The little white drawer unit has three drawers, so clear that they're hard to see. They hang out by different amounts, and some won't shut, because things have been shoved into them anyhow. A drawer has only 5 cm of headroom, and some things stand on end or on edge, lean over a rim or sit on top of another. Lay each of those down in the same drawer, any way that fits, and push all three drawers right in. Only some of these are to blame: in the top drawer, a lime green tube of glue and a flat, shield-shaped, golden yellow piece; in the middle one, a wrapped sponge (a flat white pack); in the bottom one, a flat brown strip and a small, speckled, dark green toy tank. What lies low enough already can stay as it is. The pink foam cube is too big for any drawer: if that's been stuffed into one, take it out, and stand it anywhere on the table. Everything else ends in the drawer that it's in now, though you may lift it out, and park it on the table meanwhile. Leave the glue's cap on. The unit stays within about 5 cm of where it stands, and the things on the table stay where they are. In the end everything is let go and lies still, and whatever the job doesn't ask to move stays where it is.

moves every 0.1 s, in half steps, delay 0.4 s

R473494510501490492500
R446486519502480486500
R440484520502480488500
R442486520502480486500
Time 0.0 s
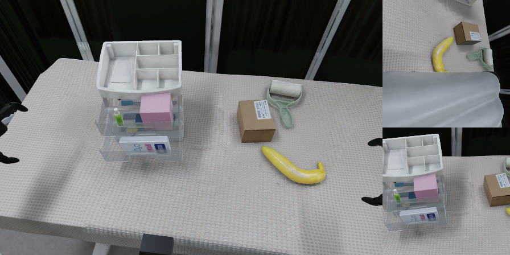C554 R594634321453571552515448584106e603566239 L400634342539580546513446583105e370566270

R438486520502478484500
R442486520502480486500
R444488517500480486500
R438486520500478484500
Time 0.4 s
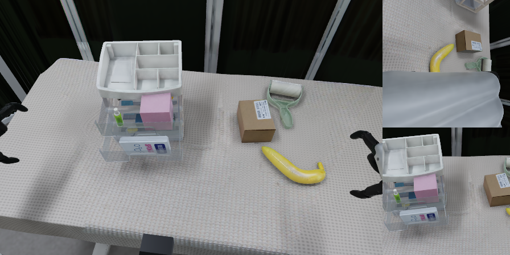C554 R585631324454575548501446584106e603564241 L400634342539580546513446583105e370566270

R444486519502480486500
R442486520502480486495
R436484522502478484495
R442484521502480488500
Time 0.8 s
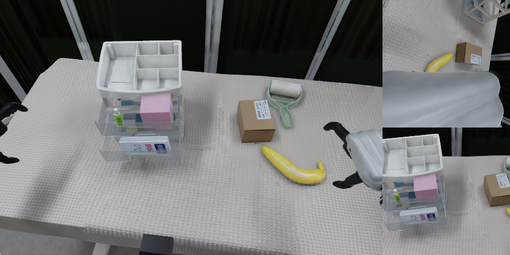C554 R573629328456579542482446583106e603562246 L400634342539580546513446583105e370566270

R444484521502480486500
R438484522502478484500
R442484520502480486500
R444486519502480486500
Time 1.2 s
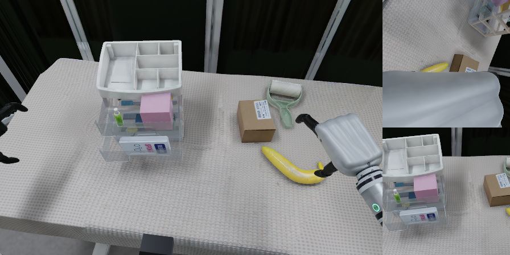C554 R560626332459583537465448578104e602558252 L400634342539580546513446583105e370566270

R438486522502478484500
R442486521504480485500
R442490521502480486500
R436492522502478484500
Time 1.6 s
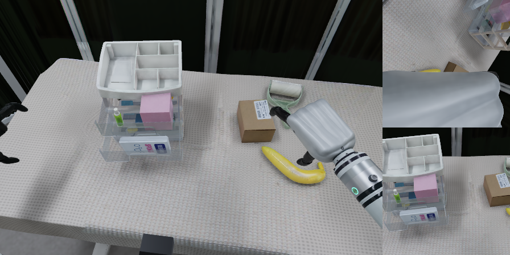C554 R549623336463587532449452571104e601555258 L400634342539580546513446583105e370566270

R444490519502480486500
R444494519502480486495
R437496524504478481495
R442496521504480485500
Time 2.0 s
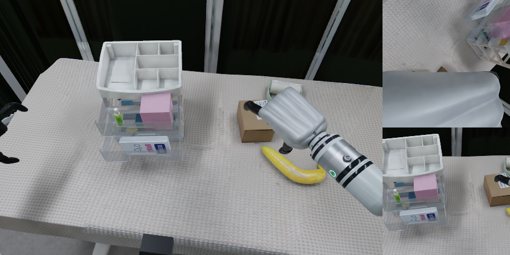C554 R537621340469590529434457561104e598551265 L400634342539580546513446583105e370566270

R444498519502480486500
R438500522502478482500
R440496520502480486500
R442498520502482486500
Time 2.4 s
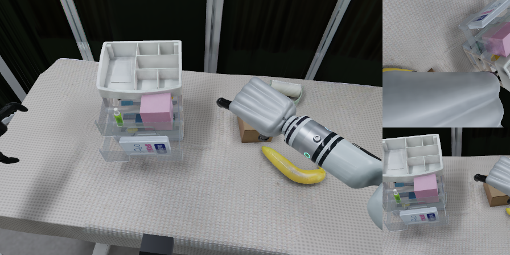C554 R525620344475593527421464550099e594548272 L400634342539580546513446583105e370566270

R436502522502478484500
R440498518502480486500
R442500520504480483500
R434500523504478483500
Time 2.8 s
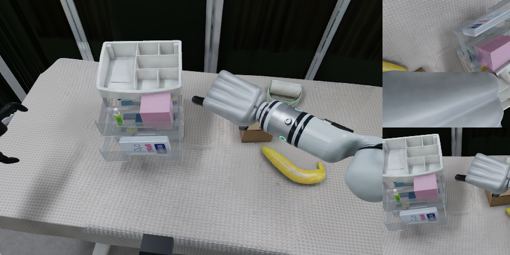C554 R513620348482595525411473538099e588545280 L400634342539580546513446583105e370566270

R442498518504480485500
R443502515504478483496
R444504519502478482500
R446500519504480483500
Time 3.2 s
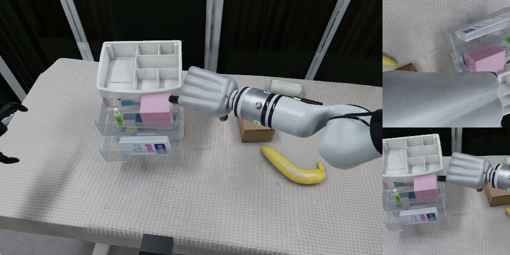C554 R503620352488596524405481527099e581543287 L400634342539580546513446583105e370566270

R469500510505488491500
R477502507503490492500
R475504509501490492500
R471498508503488492500
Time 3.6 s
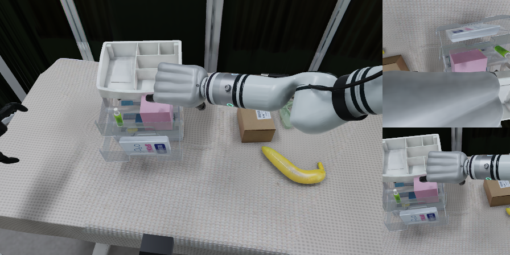C554 R489620356495597524401493510095e569540295 L400634342539580546513446583105e370566270

R478502505501492494500
R483500506501494496500
R484502504501494496500
R484500504501494496500
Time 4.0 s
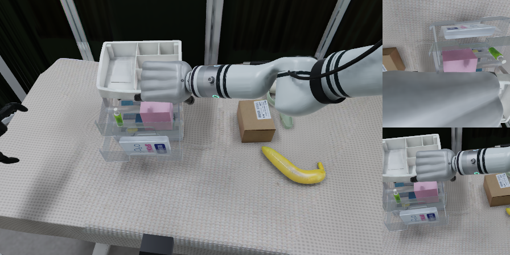C554 R484620358499597525400498503095e561538298 L400634342539580546513446583105e370566270

R484500504501494496500
R487500506501494496500
R492502503
hold
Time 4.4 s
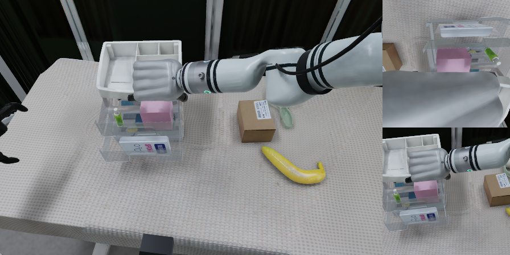C554 R480620359501597526400501499095e557537299 L400634342539580546513446583105e370566270

hold
hold
hold
R494526513500500500491
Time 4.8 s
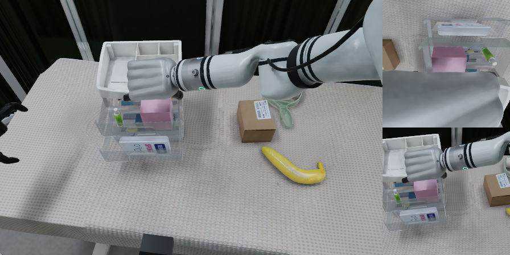C554 R478620360502596526400503496095e553538300 L400634342539580546513446583105e370566270

R487552524500498500491
R492558515498500498495
R499544506
R501524504500500500493
R502514502500500500493
R502506500500500500470
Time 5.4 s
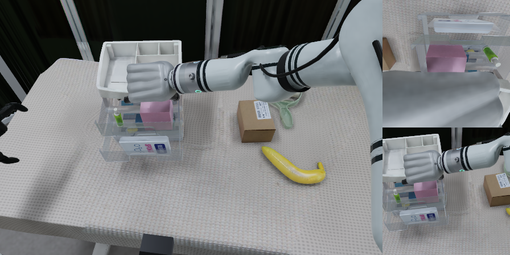C554 R476624363502596527400503495086e551542302 L400634342539580546513446583105e370566270

R504502501500500500473
R504500501500500500488
R502500500500500500488
R502502500500500500488
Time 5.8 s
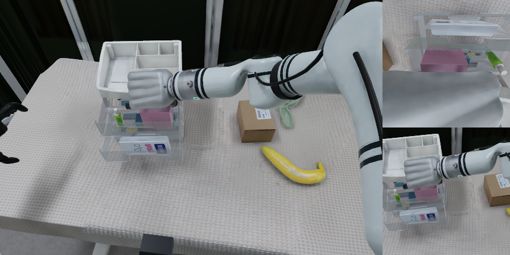C554 R476630364502597526400504495070e550547304 L400634342539580546513446583105e370566270

R502482498
R501464494
R499448494
R498444496
R499442490
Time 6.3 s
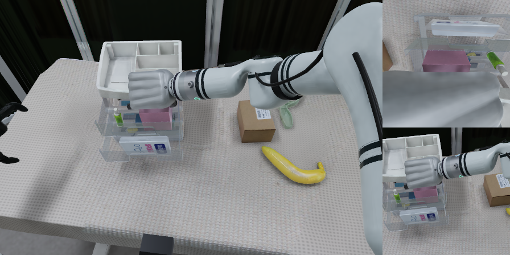C554 R476630364502597526400504495064e550546303 L400634342539580546513446583105e370566270

R500446482
R498468488
R498486500502502500482
R498498500500502500489
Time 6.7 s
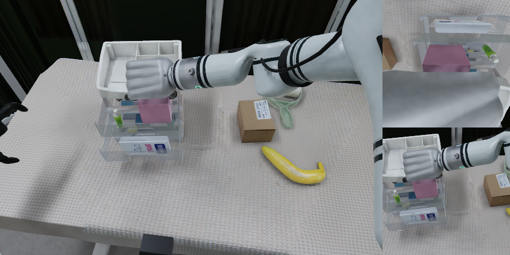C554 R476621362502597526400504495064e551539301 L400634342539580546513446583105e370566270

R498496500500500500505
hold
hold
hold
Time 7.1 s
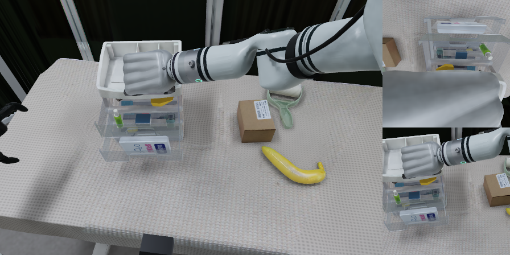C554 R477616360503597526400504496044e552534299 L400634342539580546513446583105e370566270

hold
R499494506
R496488515
R495486521
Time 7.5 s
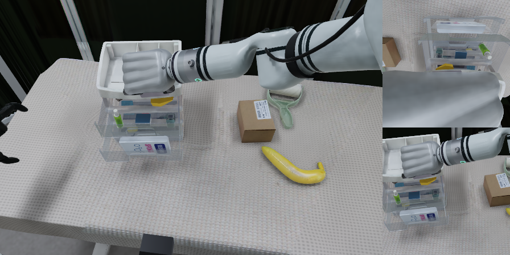C554 R476615360503597526400504496044e551533299 L400634342539580546513446583105e370566270

R496490519
R498494516
R498496512
R498498512
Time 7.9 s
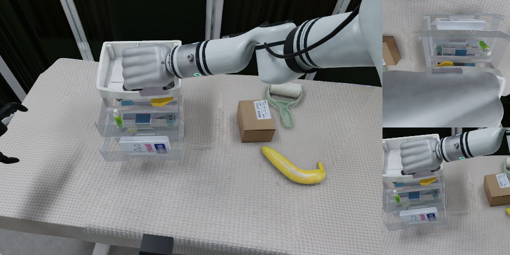C554 R476614362503597526400504496044e550533299 L400634342539580546513446583105e370566270

R497498508
hold
hold
hold
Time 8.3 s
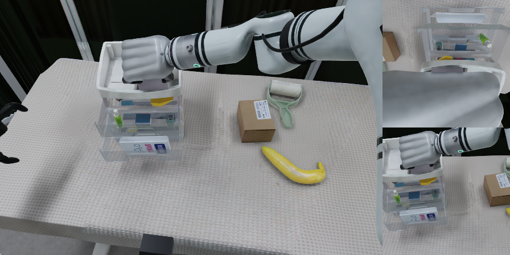C554 R476612366503597526400504496044e548534299 L400634342539580546513446583105e370566270

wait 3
R500500500500500500540
R500500500500500500540
R500500500500500500532
R500500500500500500516
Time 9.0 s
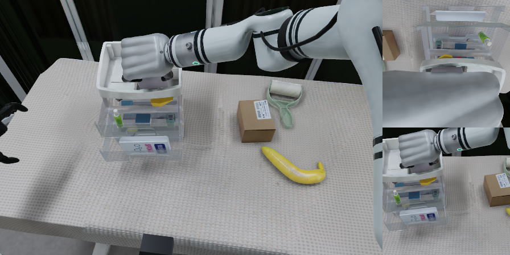C554 R476612367503596526400504496044e547534300 L400634342539580546513446583105e370566270

R500500500500500500509
hold
hold
hold
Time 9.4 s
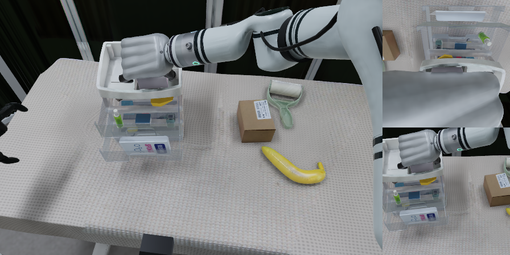C554 R475612367503596526400504496084e547534300 L400634342539580546513446583105e370566270

R497494523
R494486545
R494492551502498500496
R493506541
R497510523
R501508506500500500464
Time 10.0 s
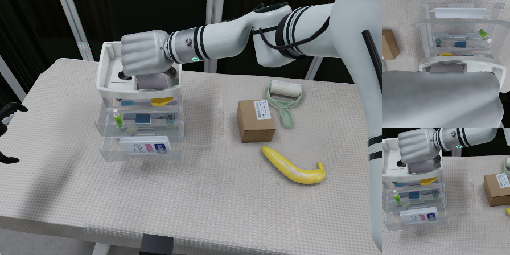C554 R475610370503597525400504496087e545536301 L400634342539580546513446583105e370566270

R502504500500500500464
R504500501500500500487
R502500502500500500493
R502502500500502500493
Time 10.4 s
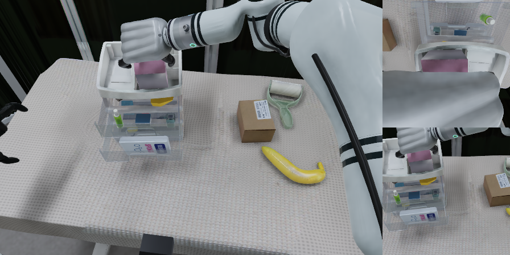C554 R474610377502596526400504495077e540542303 L400634342539580546513446583105e370566270

R502502500500502500493
R504484498
R503470492
R508466481
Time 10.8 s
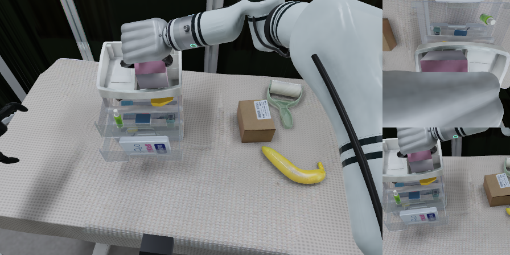C554 R474610377502596526400504495063e540542303 L400634342539580546513446583105e370566270

R513470472
R508480483
R499490496
hold
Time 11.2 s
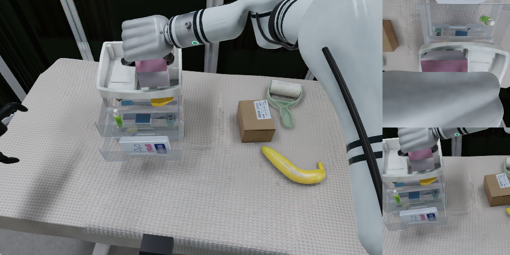C554 R475608376503596526400504496063e542539302 L400634342539580546513446583105e370566270

R496498501
R496498501
hold
hold
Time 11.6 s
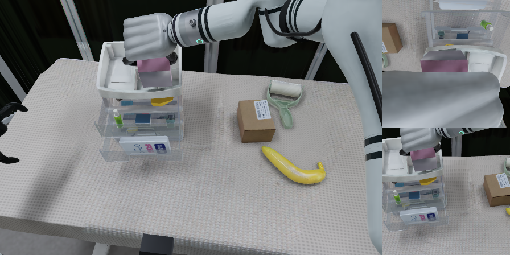C554 R477605373503596526400504496063e544534300 L400634342539580546513446583105e370566270

hold
hold
hold
R529502490498500500490
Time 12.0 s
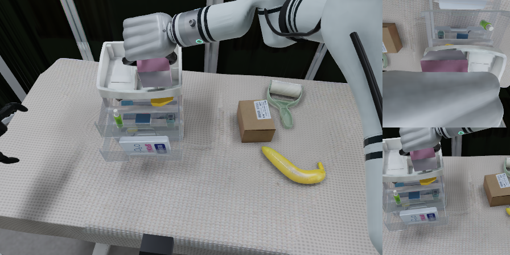C554 R477605373503596526400504496063e544534300 L400634342539580546513446583105e370566270

R556506479494502501490
R574510478494506501490
R547508488
R547506486496504501490
R560508478494504501490
R576512478492506499490
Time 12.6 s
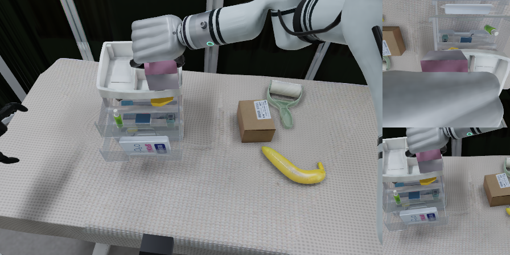C554 R483605370502597525400503496063e548532299 L400634342539580546513446583105e370566270

R549510488496504499490
R544514484496504499490
R556522477494506501490
R572528477494508501490
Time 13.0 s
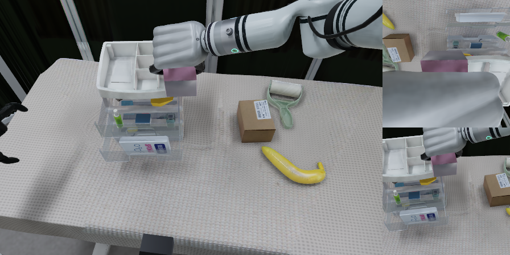C554 R494606367503598521400503499063e555530296 L400634342539580546513446583105e370566270

R561542476492508499490
R549554476490506499490
R543560476490506501490
R534566480492506501490
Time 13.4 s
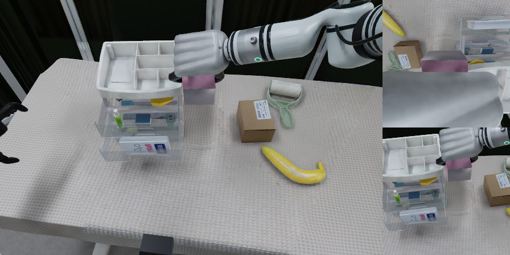C554 R502609363503598519400503501063e560529294 L400634342539580546513446583105e370566270

R520572481492508501490
R514576482490508499490
R509546489494504501490
R507544491496504501490 L514498500501504508500
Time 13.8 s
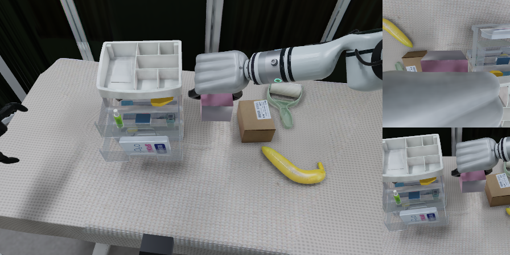C554 R513619359504599513400503505063e566533293 L400634342539580546513446583105e370566270

R507558491494506501490 L529496502504510516500
R510576485492506499490 L536494501504512518500
R507546493496504501490 L520496499502508512500
R503546496 L522496499501508510500
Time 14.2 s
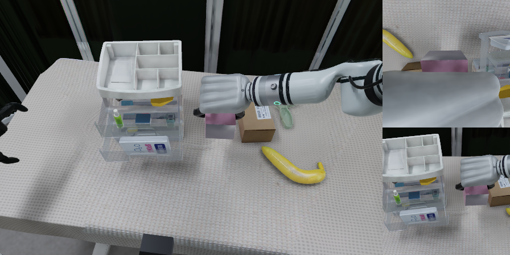C554 R515631356504599509400504509063e568540295 L400634342538580546514446583105e370566270

R502560500 L529496502502510518500
R503572492 L536494501502512518500
R501570494 L536494501502512518500
R499572496 L536494499503512520500
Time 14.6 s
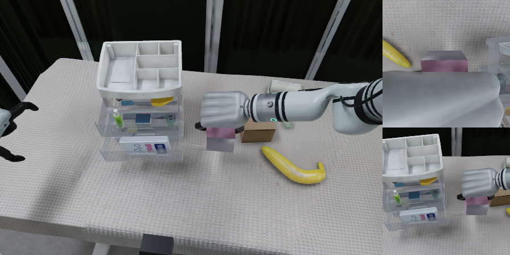C554 R516642354505600506401504512063e569548297 L405633343532583546525446580105e370565272

R499568494 L536494499502512518500
R499552494 L540494501505514522500
R501538496 L549494502506516528500
R501520496496500501536 L555492501504518528500
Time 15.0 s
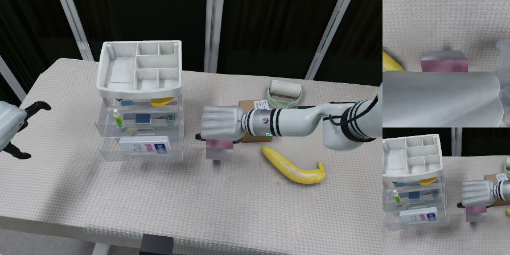C554 R517656355505600506401504512063e569559299 L412632343523586546539449576105e371562274

R501508494496500501536 L553490501504518528500
R502502498500500500521 L551492502504518528500
R502502498500500500506 L553492501503518526500
L553490501506516528500
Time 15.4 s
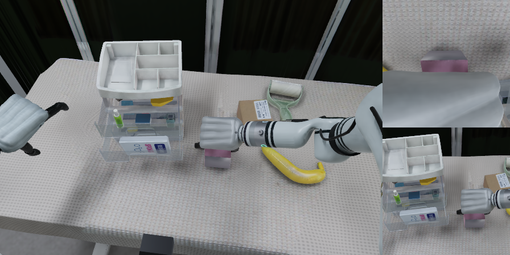C554 R516665354504600506401503512066e567568299 L420631344512587547556454570105e372559278

L553490503506516528500
L532494500502510514500
L510498501
R504472499 L500500500
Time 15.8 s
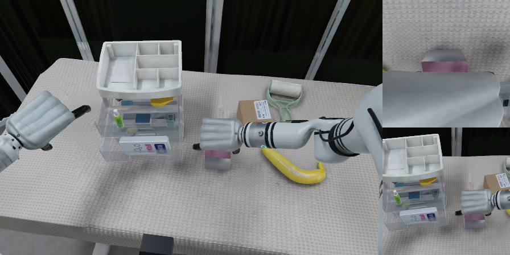C554 R516665354504600505401503512086e567569299 L430629344499587550573466560105e373555282

R508442499
R507444505
R516448502
R524450495
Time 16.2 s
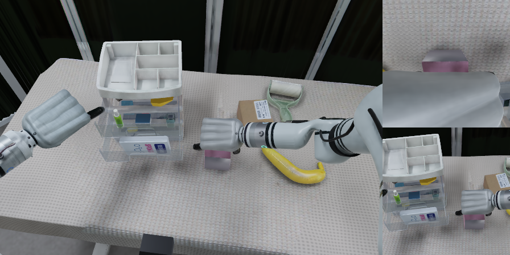C554 R517665354504600505401503512086e567569299 L436628344495585552579472555105e375553285

R526450499
R514474498
R510478499
R511478495
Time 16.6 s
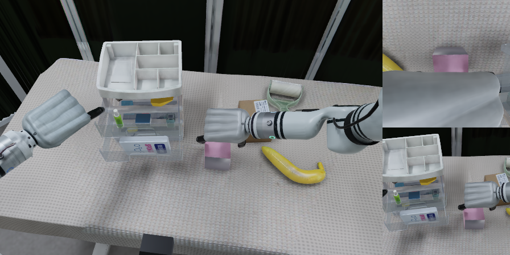C554 R519654353504600504401503512086e570558298 L436628344494585552579472555105e375553285

R514476498
R512482496
R508486497
R506486497
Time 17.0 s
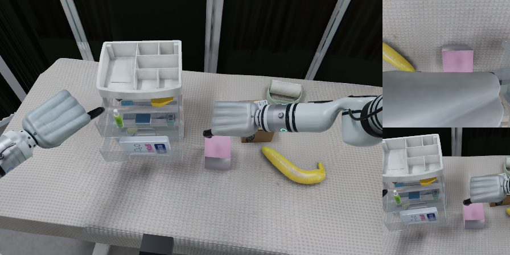C554 R523648353504600505401503513087e572552296 L436628344494585552579472555105e375553285

R506486497
R508486497
R506488497
R502494500
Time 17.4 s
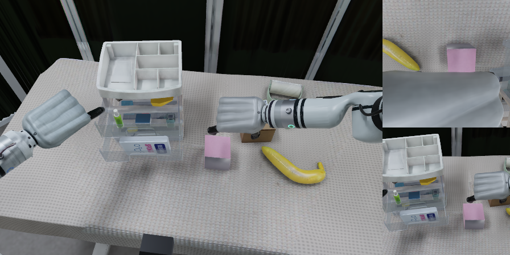C554 R525644352504600505401503513087e573549295 L436628344494585552579472555105e375553285

hold
hold
hold
L505524505
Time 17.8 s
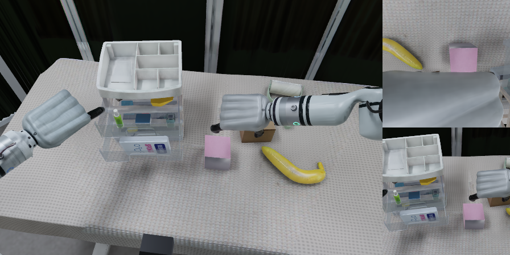C554 R527642352504600505401503513087e573547294 L436628344494585552579472555105e375554285

L511546511
L520548514
L524534515
L529518519
L531508522
L533504522
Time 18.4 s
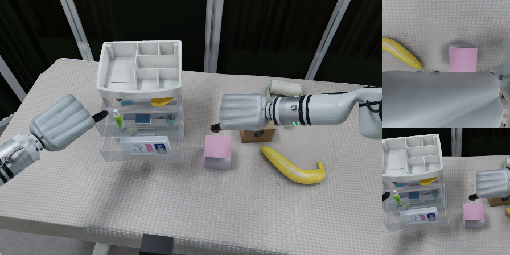C554 R527642352504600505401503512087e573547294 L437634346494585552579472555105e375559287

L533504522
L511476495
L492446467
L479458444510502501500
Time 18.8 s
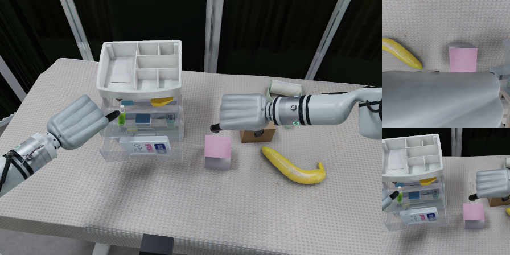C554 R527642352504600505401503512087e573547294 L442637350494585552579472555105e377564290

L479484432520504499500
L484500436518504498500
L488520451514502498500
L489538463512502500500
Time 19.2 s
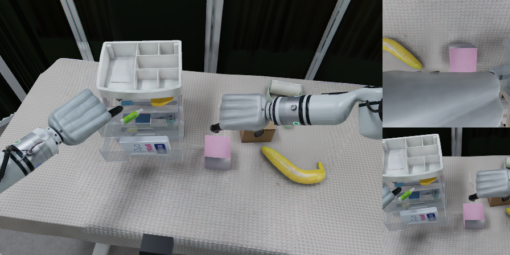C554 R527642352504600505401503512087e573547294 L444631347494584554579471554105e377562289

L494540470508502499500
L498532486
L499530496
L500526498
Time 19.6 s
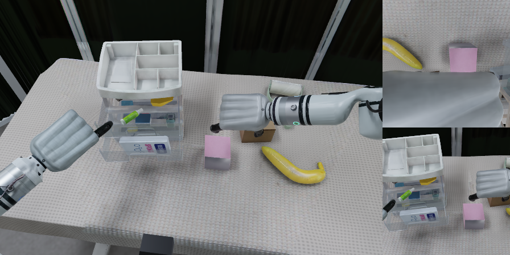C554 R527642352504600505401503512087e573547294 L441630337496577563580465548105e373568281

L500522498
L500518498
L500516498
L500516498
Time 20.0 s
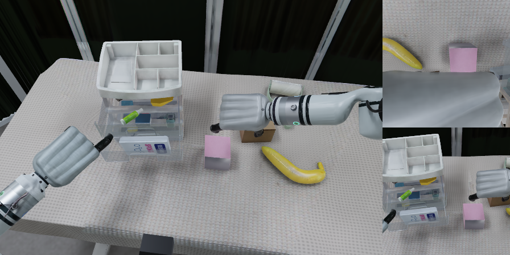C554 R527642352504600505401503512087e573547294 L440638334497575566581463546105e374577278

L500516500
L502514500
L502508498
hold
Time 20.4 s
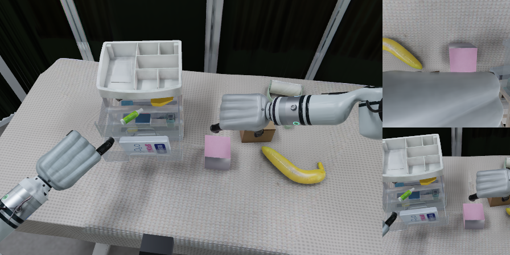C554 R527642352504600505401503512087e573547294 L440642334497575566581463546105e375580277

hold
hold
L499500524
L496500551
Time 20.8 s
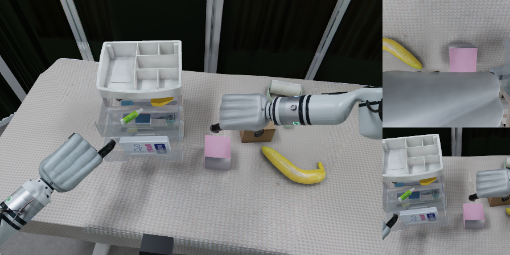C554 R527642352504600505401503512087e573547294 L440644334497575566581463546105e376582277

L495498569
L493500573
L494498563
L494498563
L495500569
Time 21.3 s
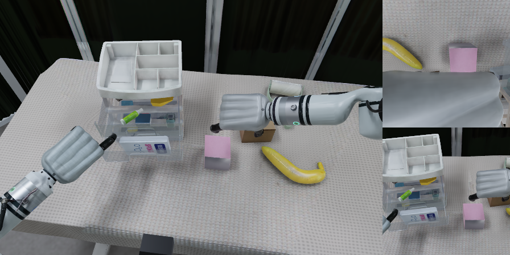C554 R527642352504600505401503512087e573547294 L440644340498576565580462546105e377581281

L494498567
L494498551
L495498541
L497498494
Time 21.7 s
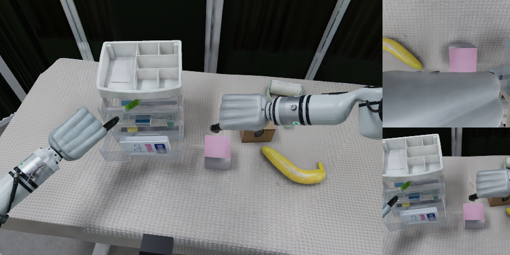C554 R527642352504600505401503512087e573547294 L440644353498576565580462546105e379579287

L502496449
L504498439
L502496439
L502496433
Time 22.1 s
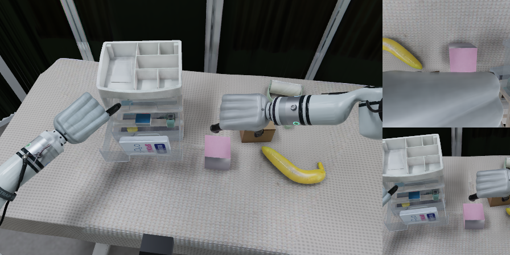C554 R527642352504600505401503512087e573547294 L439644362497575566580463546105e381578291

L505498441
L511502446496498501500
L517504447
L522506451496498499500
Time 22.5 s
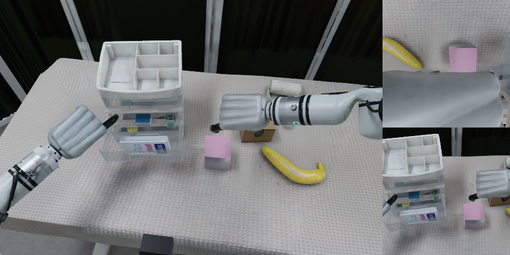C554 R527642352504600505401503512087e573547294 L439643350497575566581463546105e378579286

L512504470
L516504480496496499500
L518506484496494499500
L522508483494496497500
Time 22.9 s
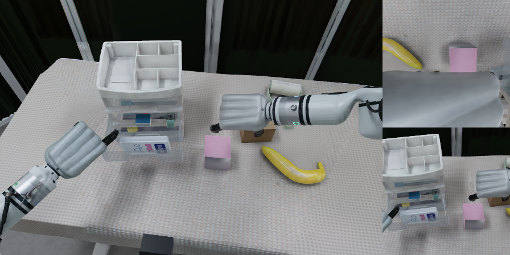C554 R527642352504600505401503512087e573547294 L442643340495576565580464547105e376580281

L515508488
L513506490496498501500
L513506488
L513506488496498499500
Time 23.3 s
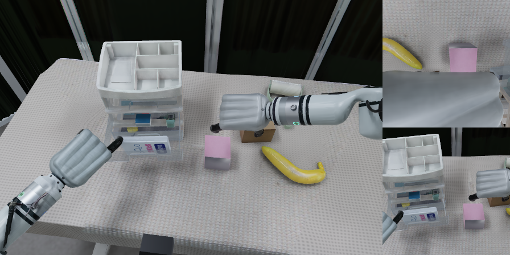C554 R527642352504600505401503512087e573547294 L445644336494577563579465550105e377584278

L511508489
L509506493
L505504495
hold
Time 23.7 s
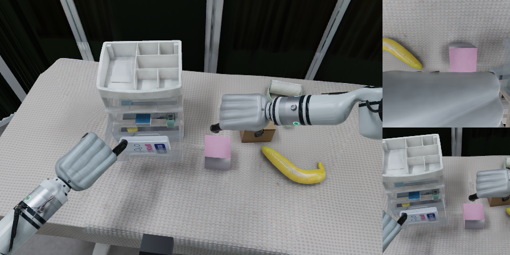C554 R527642352504600505401503512087e573547294 L447645334493578562578466552105e377586277

hold
hold
L501520508500498500500
L504538518
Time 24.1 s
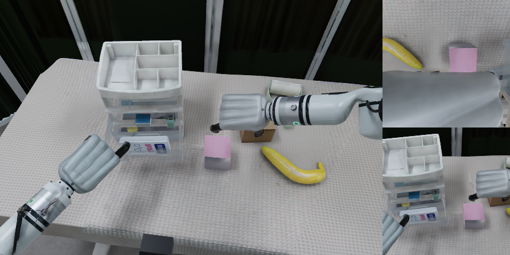C554 R527642352504600505401503512087e573547294 L449645333493579561578466553105e378587277

L502528532
L501508538
L499500542
L497502543
L488488500
L480476456
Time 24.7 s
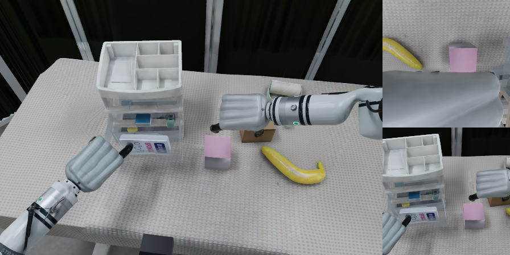C554 R527642352504600505401503512087e573547294 L449651336492579561577466554105e380591278

L480476440500502500500
L478496440504506499500
L477512443508510497500
L477522448506510499500
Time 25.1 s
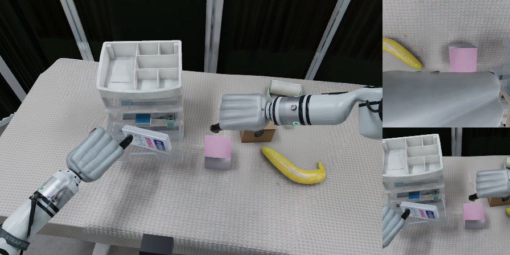C554 R527642352504600505401503512087e573547294 L448650341492579561577466554105e380589281

L488510469504506501500
L497518490
L500526500
L498530500
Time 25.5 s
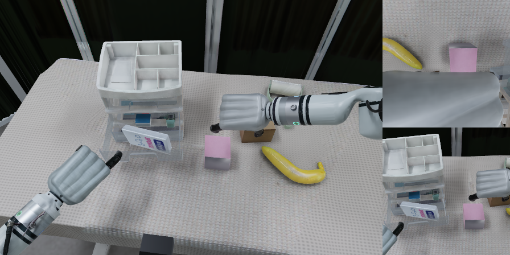C554 R527642352504600505401503512087e573547294 L444649328496577564579463549105e377588274

L498522502
L498518502
L498514502
L498512502
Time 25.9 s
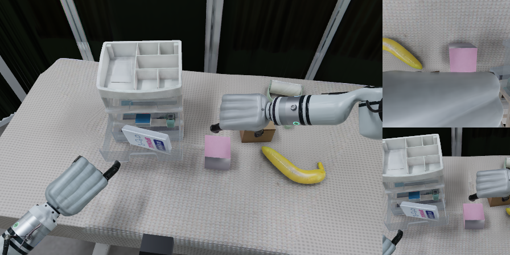C554 R527642352504600505401503512087e573547294 L443654325497577564580463547105e378591272

L500512502
L500514502
L498510502
L498502502
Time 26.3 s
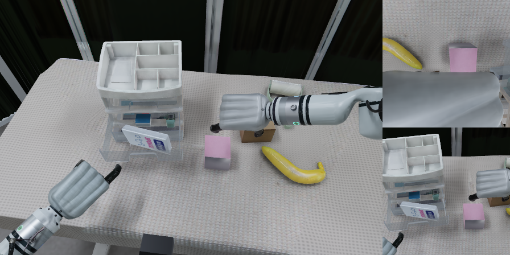C554 R527642352504600505401503512087e573547294 L443657325497577564580463547105e380593271

hold
hold
hold
hold
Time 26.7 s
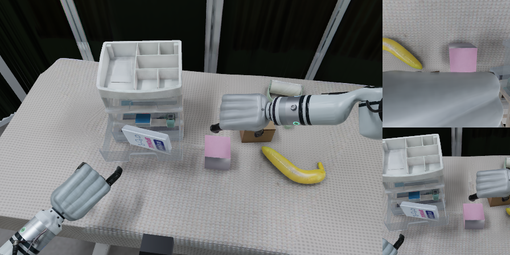C554 R527642352504600505401503512087e573547294 L443660325497577564580463547105e381595271

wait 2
L514464502496492497500
L529430504493484495500
L546434514489478491500
L553456523485474492500
L556482527487478492500
L547500524489484491500
L535508522491488493500
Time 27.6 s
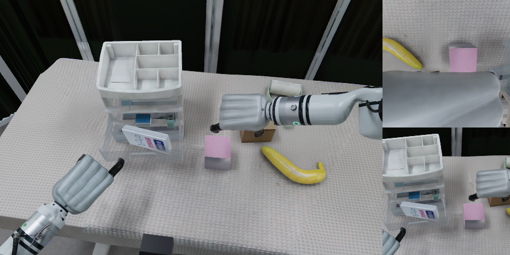C554 R527642352504600505401503512087e573547294 L446651326493578563576463554105e380594270

L529504519495490495500
L518502512498494498500
L511508509
L507512507
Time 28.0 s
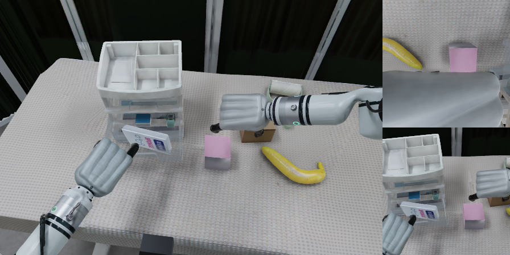C554 R527642352504600505401503512087e573547294 L455648332487583555566466567105e384600268

L507514507
L507514507
L505514509
L505514509
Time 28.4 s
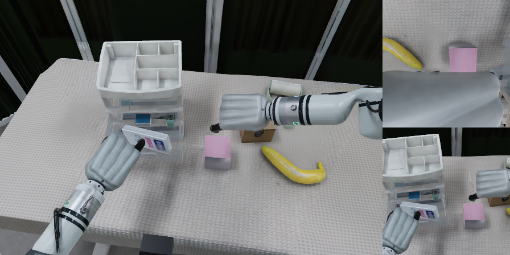C554 R527642352504600505401503512087e573547294 L458649334486584553562466570105e388605269

L505510505
L504504501
hold
hold
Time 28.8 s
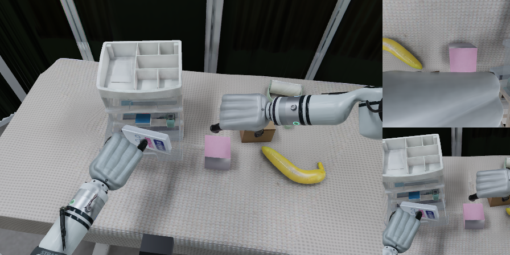C554 R527642352504600505401503512087e573547294 L459651336486584553562466570105e389606270

hold
L511492521
L519482542
L518482548
L514490543
L488486502
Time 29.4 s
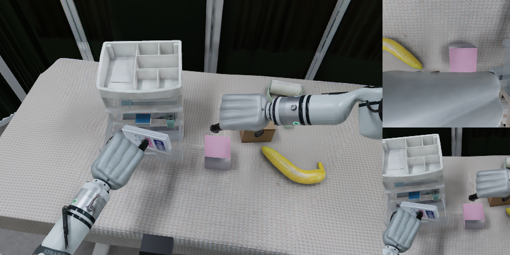C554 R527642352504600505401503512087e573547294 L460652337486584553563466570105e390606271

L467478464
L462480452500502500500
L461494449502508502500
L454504443506514503500
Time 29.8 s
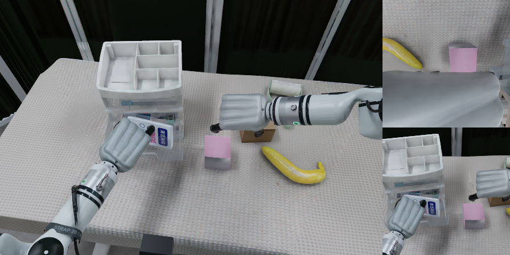C554 R527642352504600505401503512087e573547294 L462649344487584553563466570105e391605275

L452510444507514505500
L453518448507512505500
L460526453504512503500
L463528460505510505500
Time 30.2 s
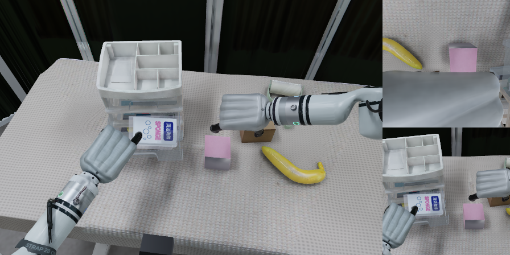C554 R527642352504600505401503512087e573547294 L455646335490583555565464567105e384600270

L477516477505506505500
L487520492
L494526499
L494528499
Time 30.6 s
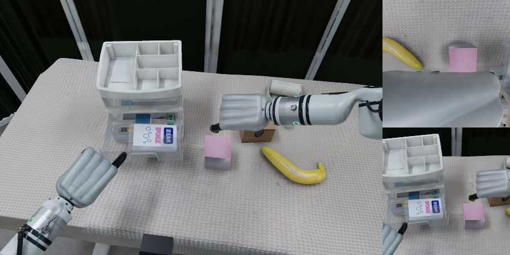C554 R527642352504600505401503512087e573547294 L447649325494581559571462560105e379594267

L496522499
L498518498
L498516498
L498514500
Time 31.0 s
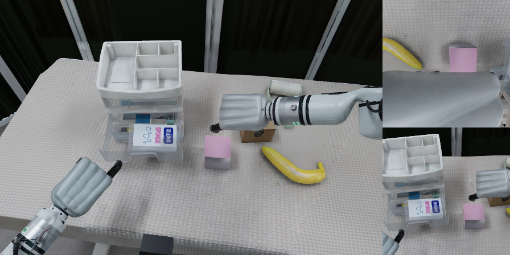C554 R527642352504600505401503512087e573547294 L445654324493580560572463558105e379594266

L498514500
L498514500
L498508500
hold
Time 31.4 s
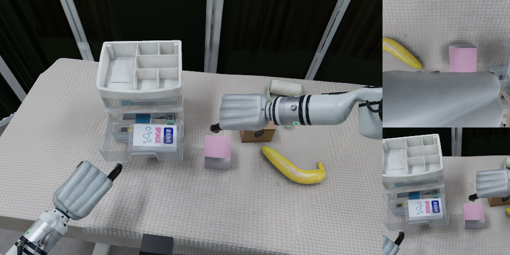C554 R527642352504600505401503512088e573547294 L444658324493580560572463558105e381596266

hold
hold
hold
L499500526
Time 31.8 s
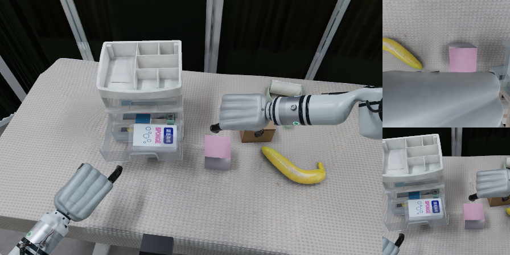C554 R527642352504600505401503512088e573547294 L444660324493580560572463558105e382598266

L497500555
L491500572
L491502574
L493500569
L493500569
L491500572
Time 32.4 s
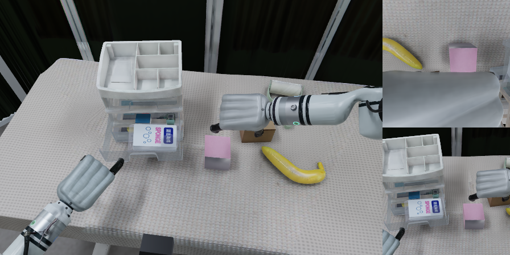C554 R527642352504600505401503512088e573547294 L444660329494580560572462558105e382597269

L491500568
L491500568
L491500570
L491500558
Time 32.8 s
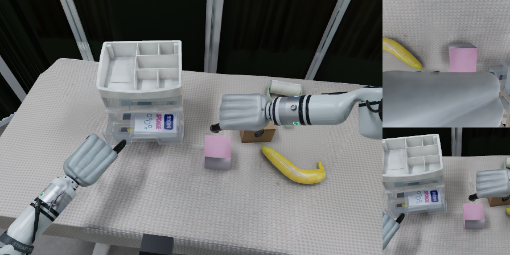C554 R527642352504600505401503512088e573547294 L443660345494580560572462558105e383595278

L493500541
L495500491497500506500
L495500448492500513500
L499502446491500509500
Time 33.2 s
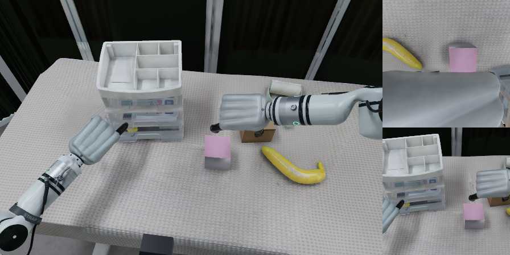C554 R527642352504600505401503512088e573547294 L442660358494580560572462558105e385593285

L499518458491498509500
L495530462492498515500
L499532462490500513500
L501530478491500511500
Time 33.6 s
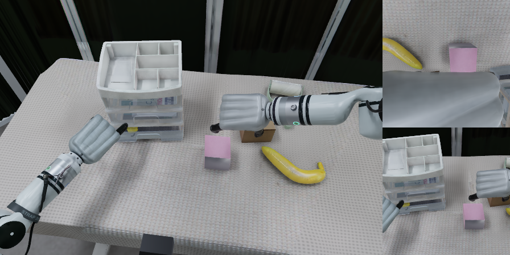C554 R527642352504600505401503512088e573547294 L441659356489580559574467558105e384592285

L501528492493500509500
L501524496495500505500
L500520498497500504500
L498518498497500504500
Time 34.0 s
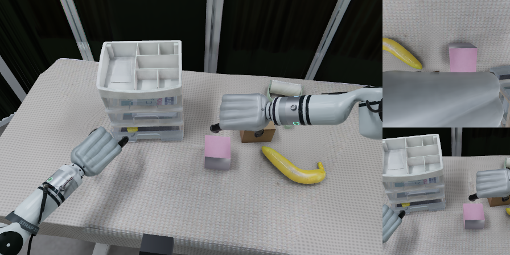C554 R527642352504600505401503512088e573547294 L441663349482582555576477560105e383592282

L500516498497500504500
L500516500497500506500
L500516500
L500510500
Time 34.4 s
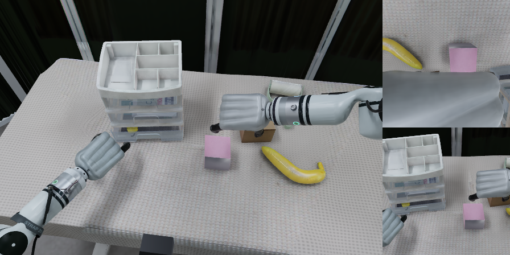C554 R527642352504600505401503512088e573547294 L441668348478583552577482561105e384593283

L500504500
hold
hold
hold
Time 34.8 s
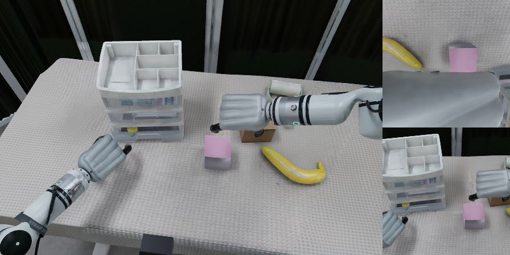C554 R527642352504600505401503512088e573547294 L441671348475583550578486561105e385594283

L498502529
L495502557
L492498564
L493498553
L495498539
L494498529
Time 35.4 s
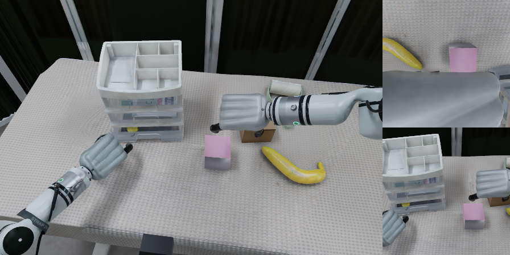C554 R527642352504600505401503512088e573547294 L441672351476583550578486561105e386594285

L494492487
L493486448
L496488438
L473464443
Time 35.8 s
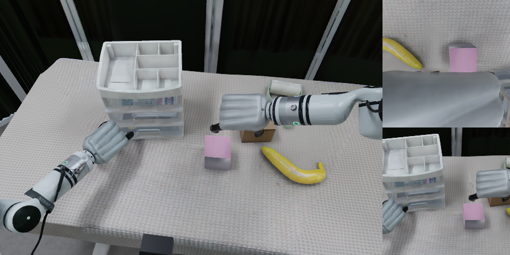C554 R527642352504600505401503512088e573547294 L441672361476583550578486561105e387593290

L448436442
L434424444
L436424444
L459454467
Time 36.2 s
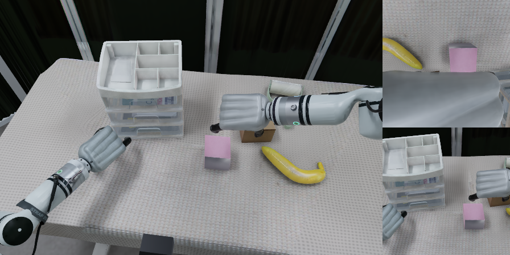C554 R527642352504600505401503512088e573547294 L440670354475583550578486561105e385592287

L485486490
hold
hold
hold
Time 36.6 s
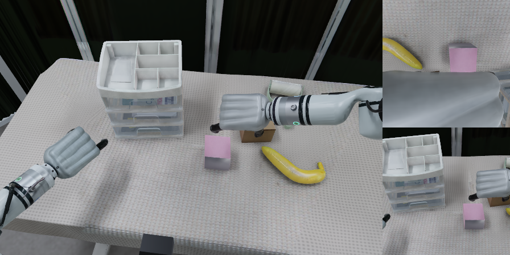C554 R527642352504600505401503512088e573547294 L430656342476583550578486561105e375578279

hold
hold
hold
hold
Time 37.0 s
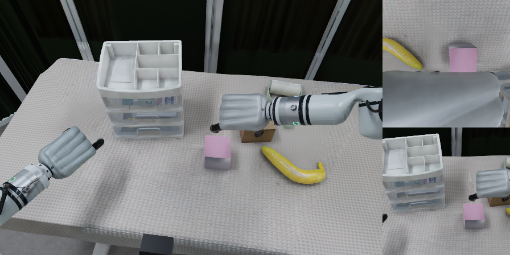C554 R527642352504600505401503512088e573547294 L428654341475583550578486561105e374575279

hold
hold
hold
hold
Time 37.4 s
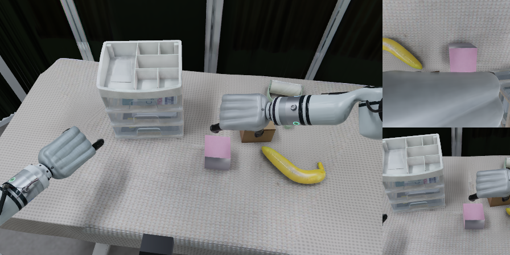C554 R527642352504600505401503512088e573547294 L428654341475583550578486561105e374575279

hold
hold
hold
hold
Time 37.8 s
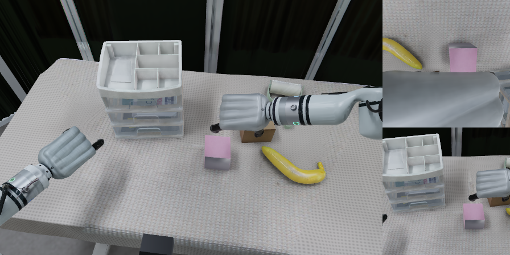C554 R527642352504600505401503512088e573547294 L428654341475583550578486561105e374575279

done
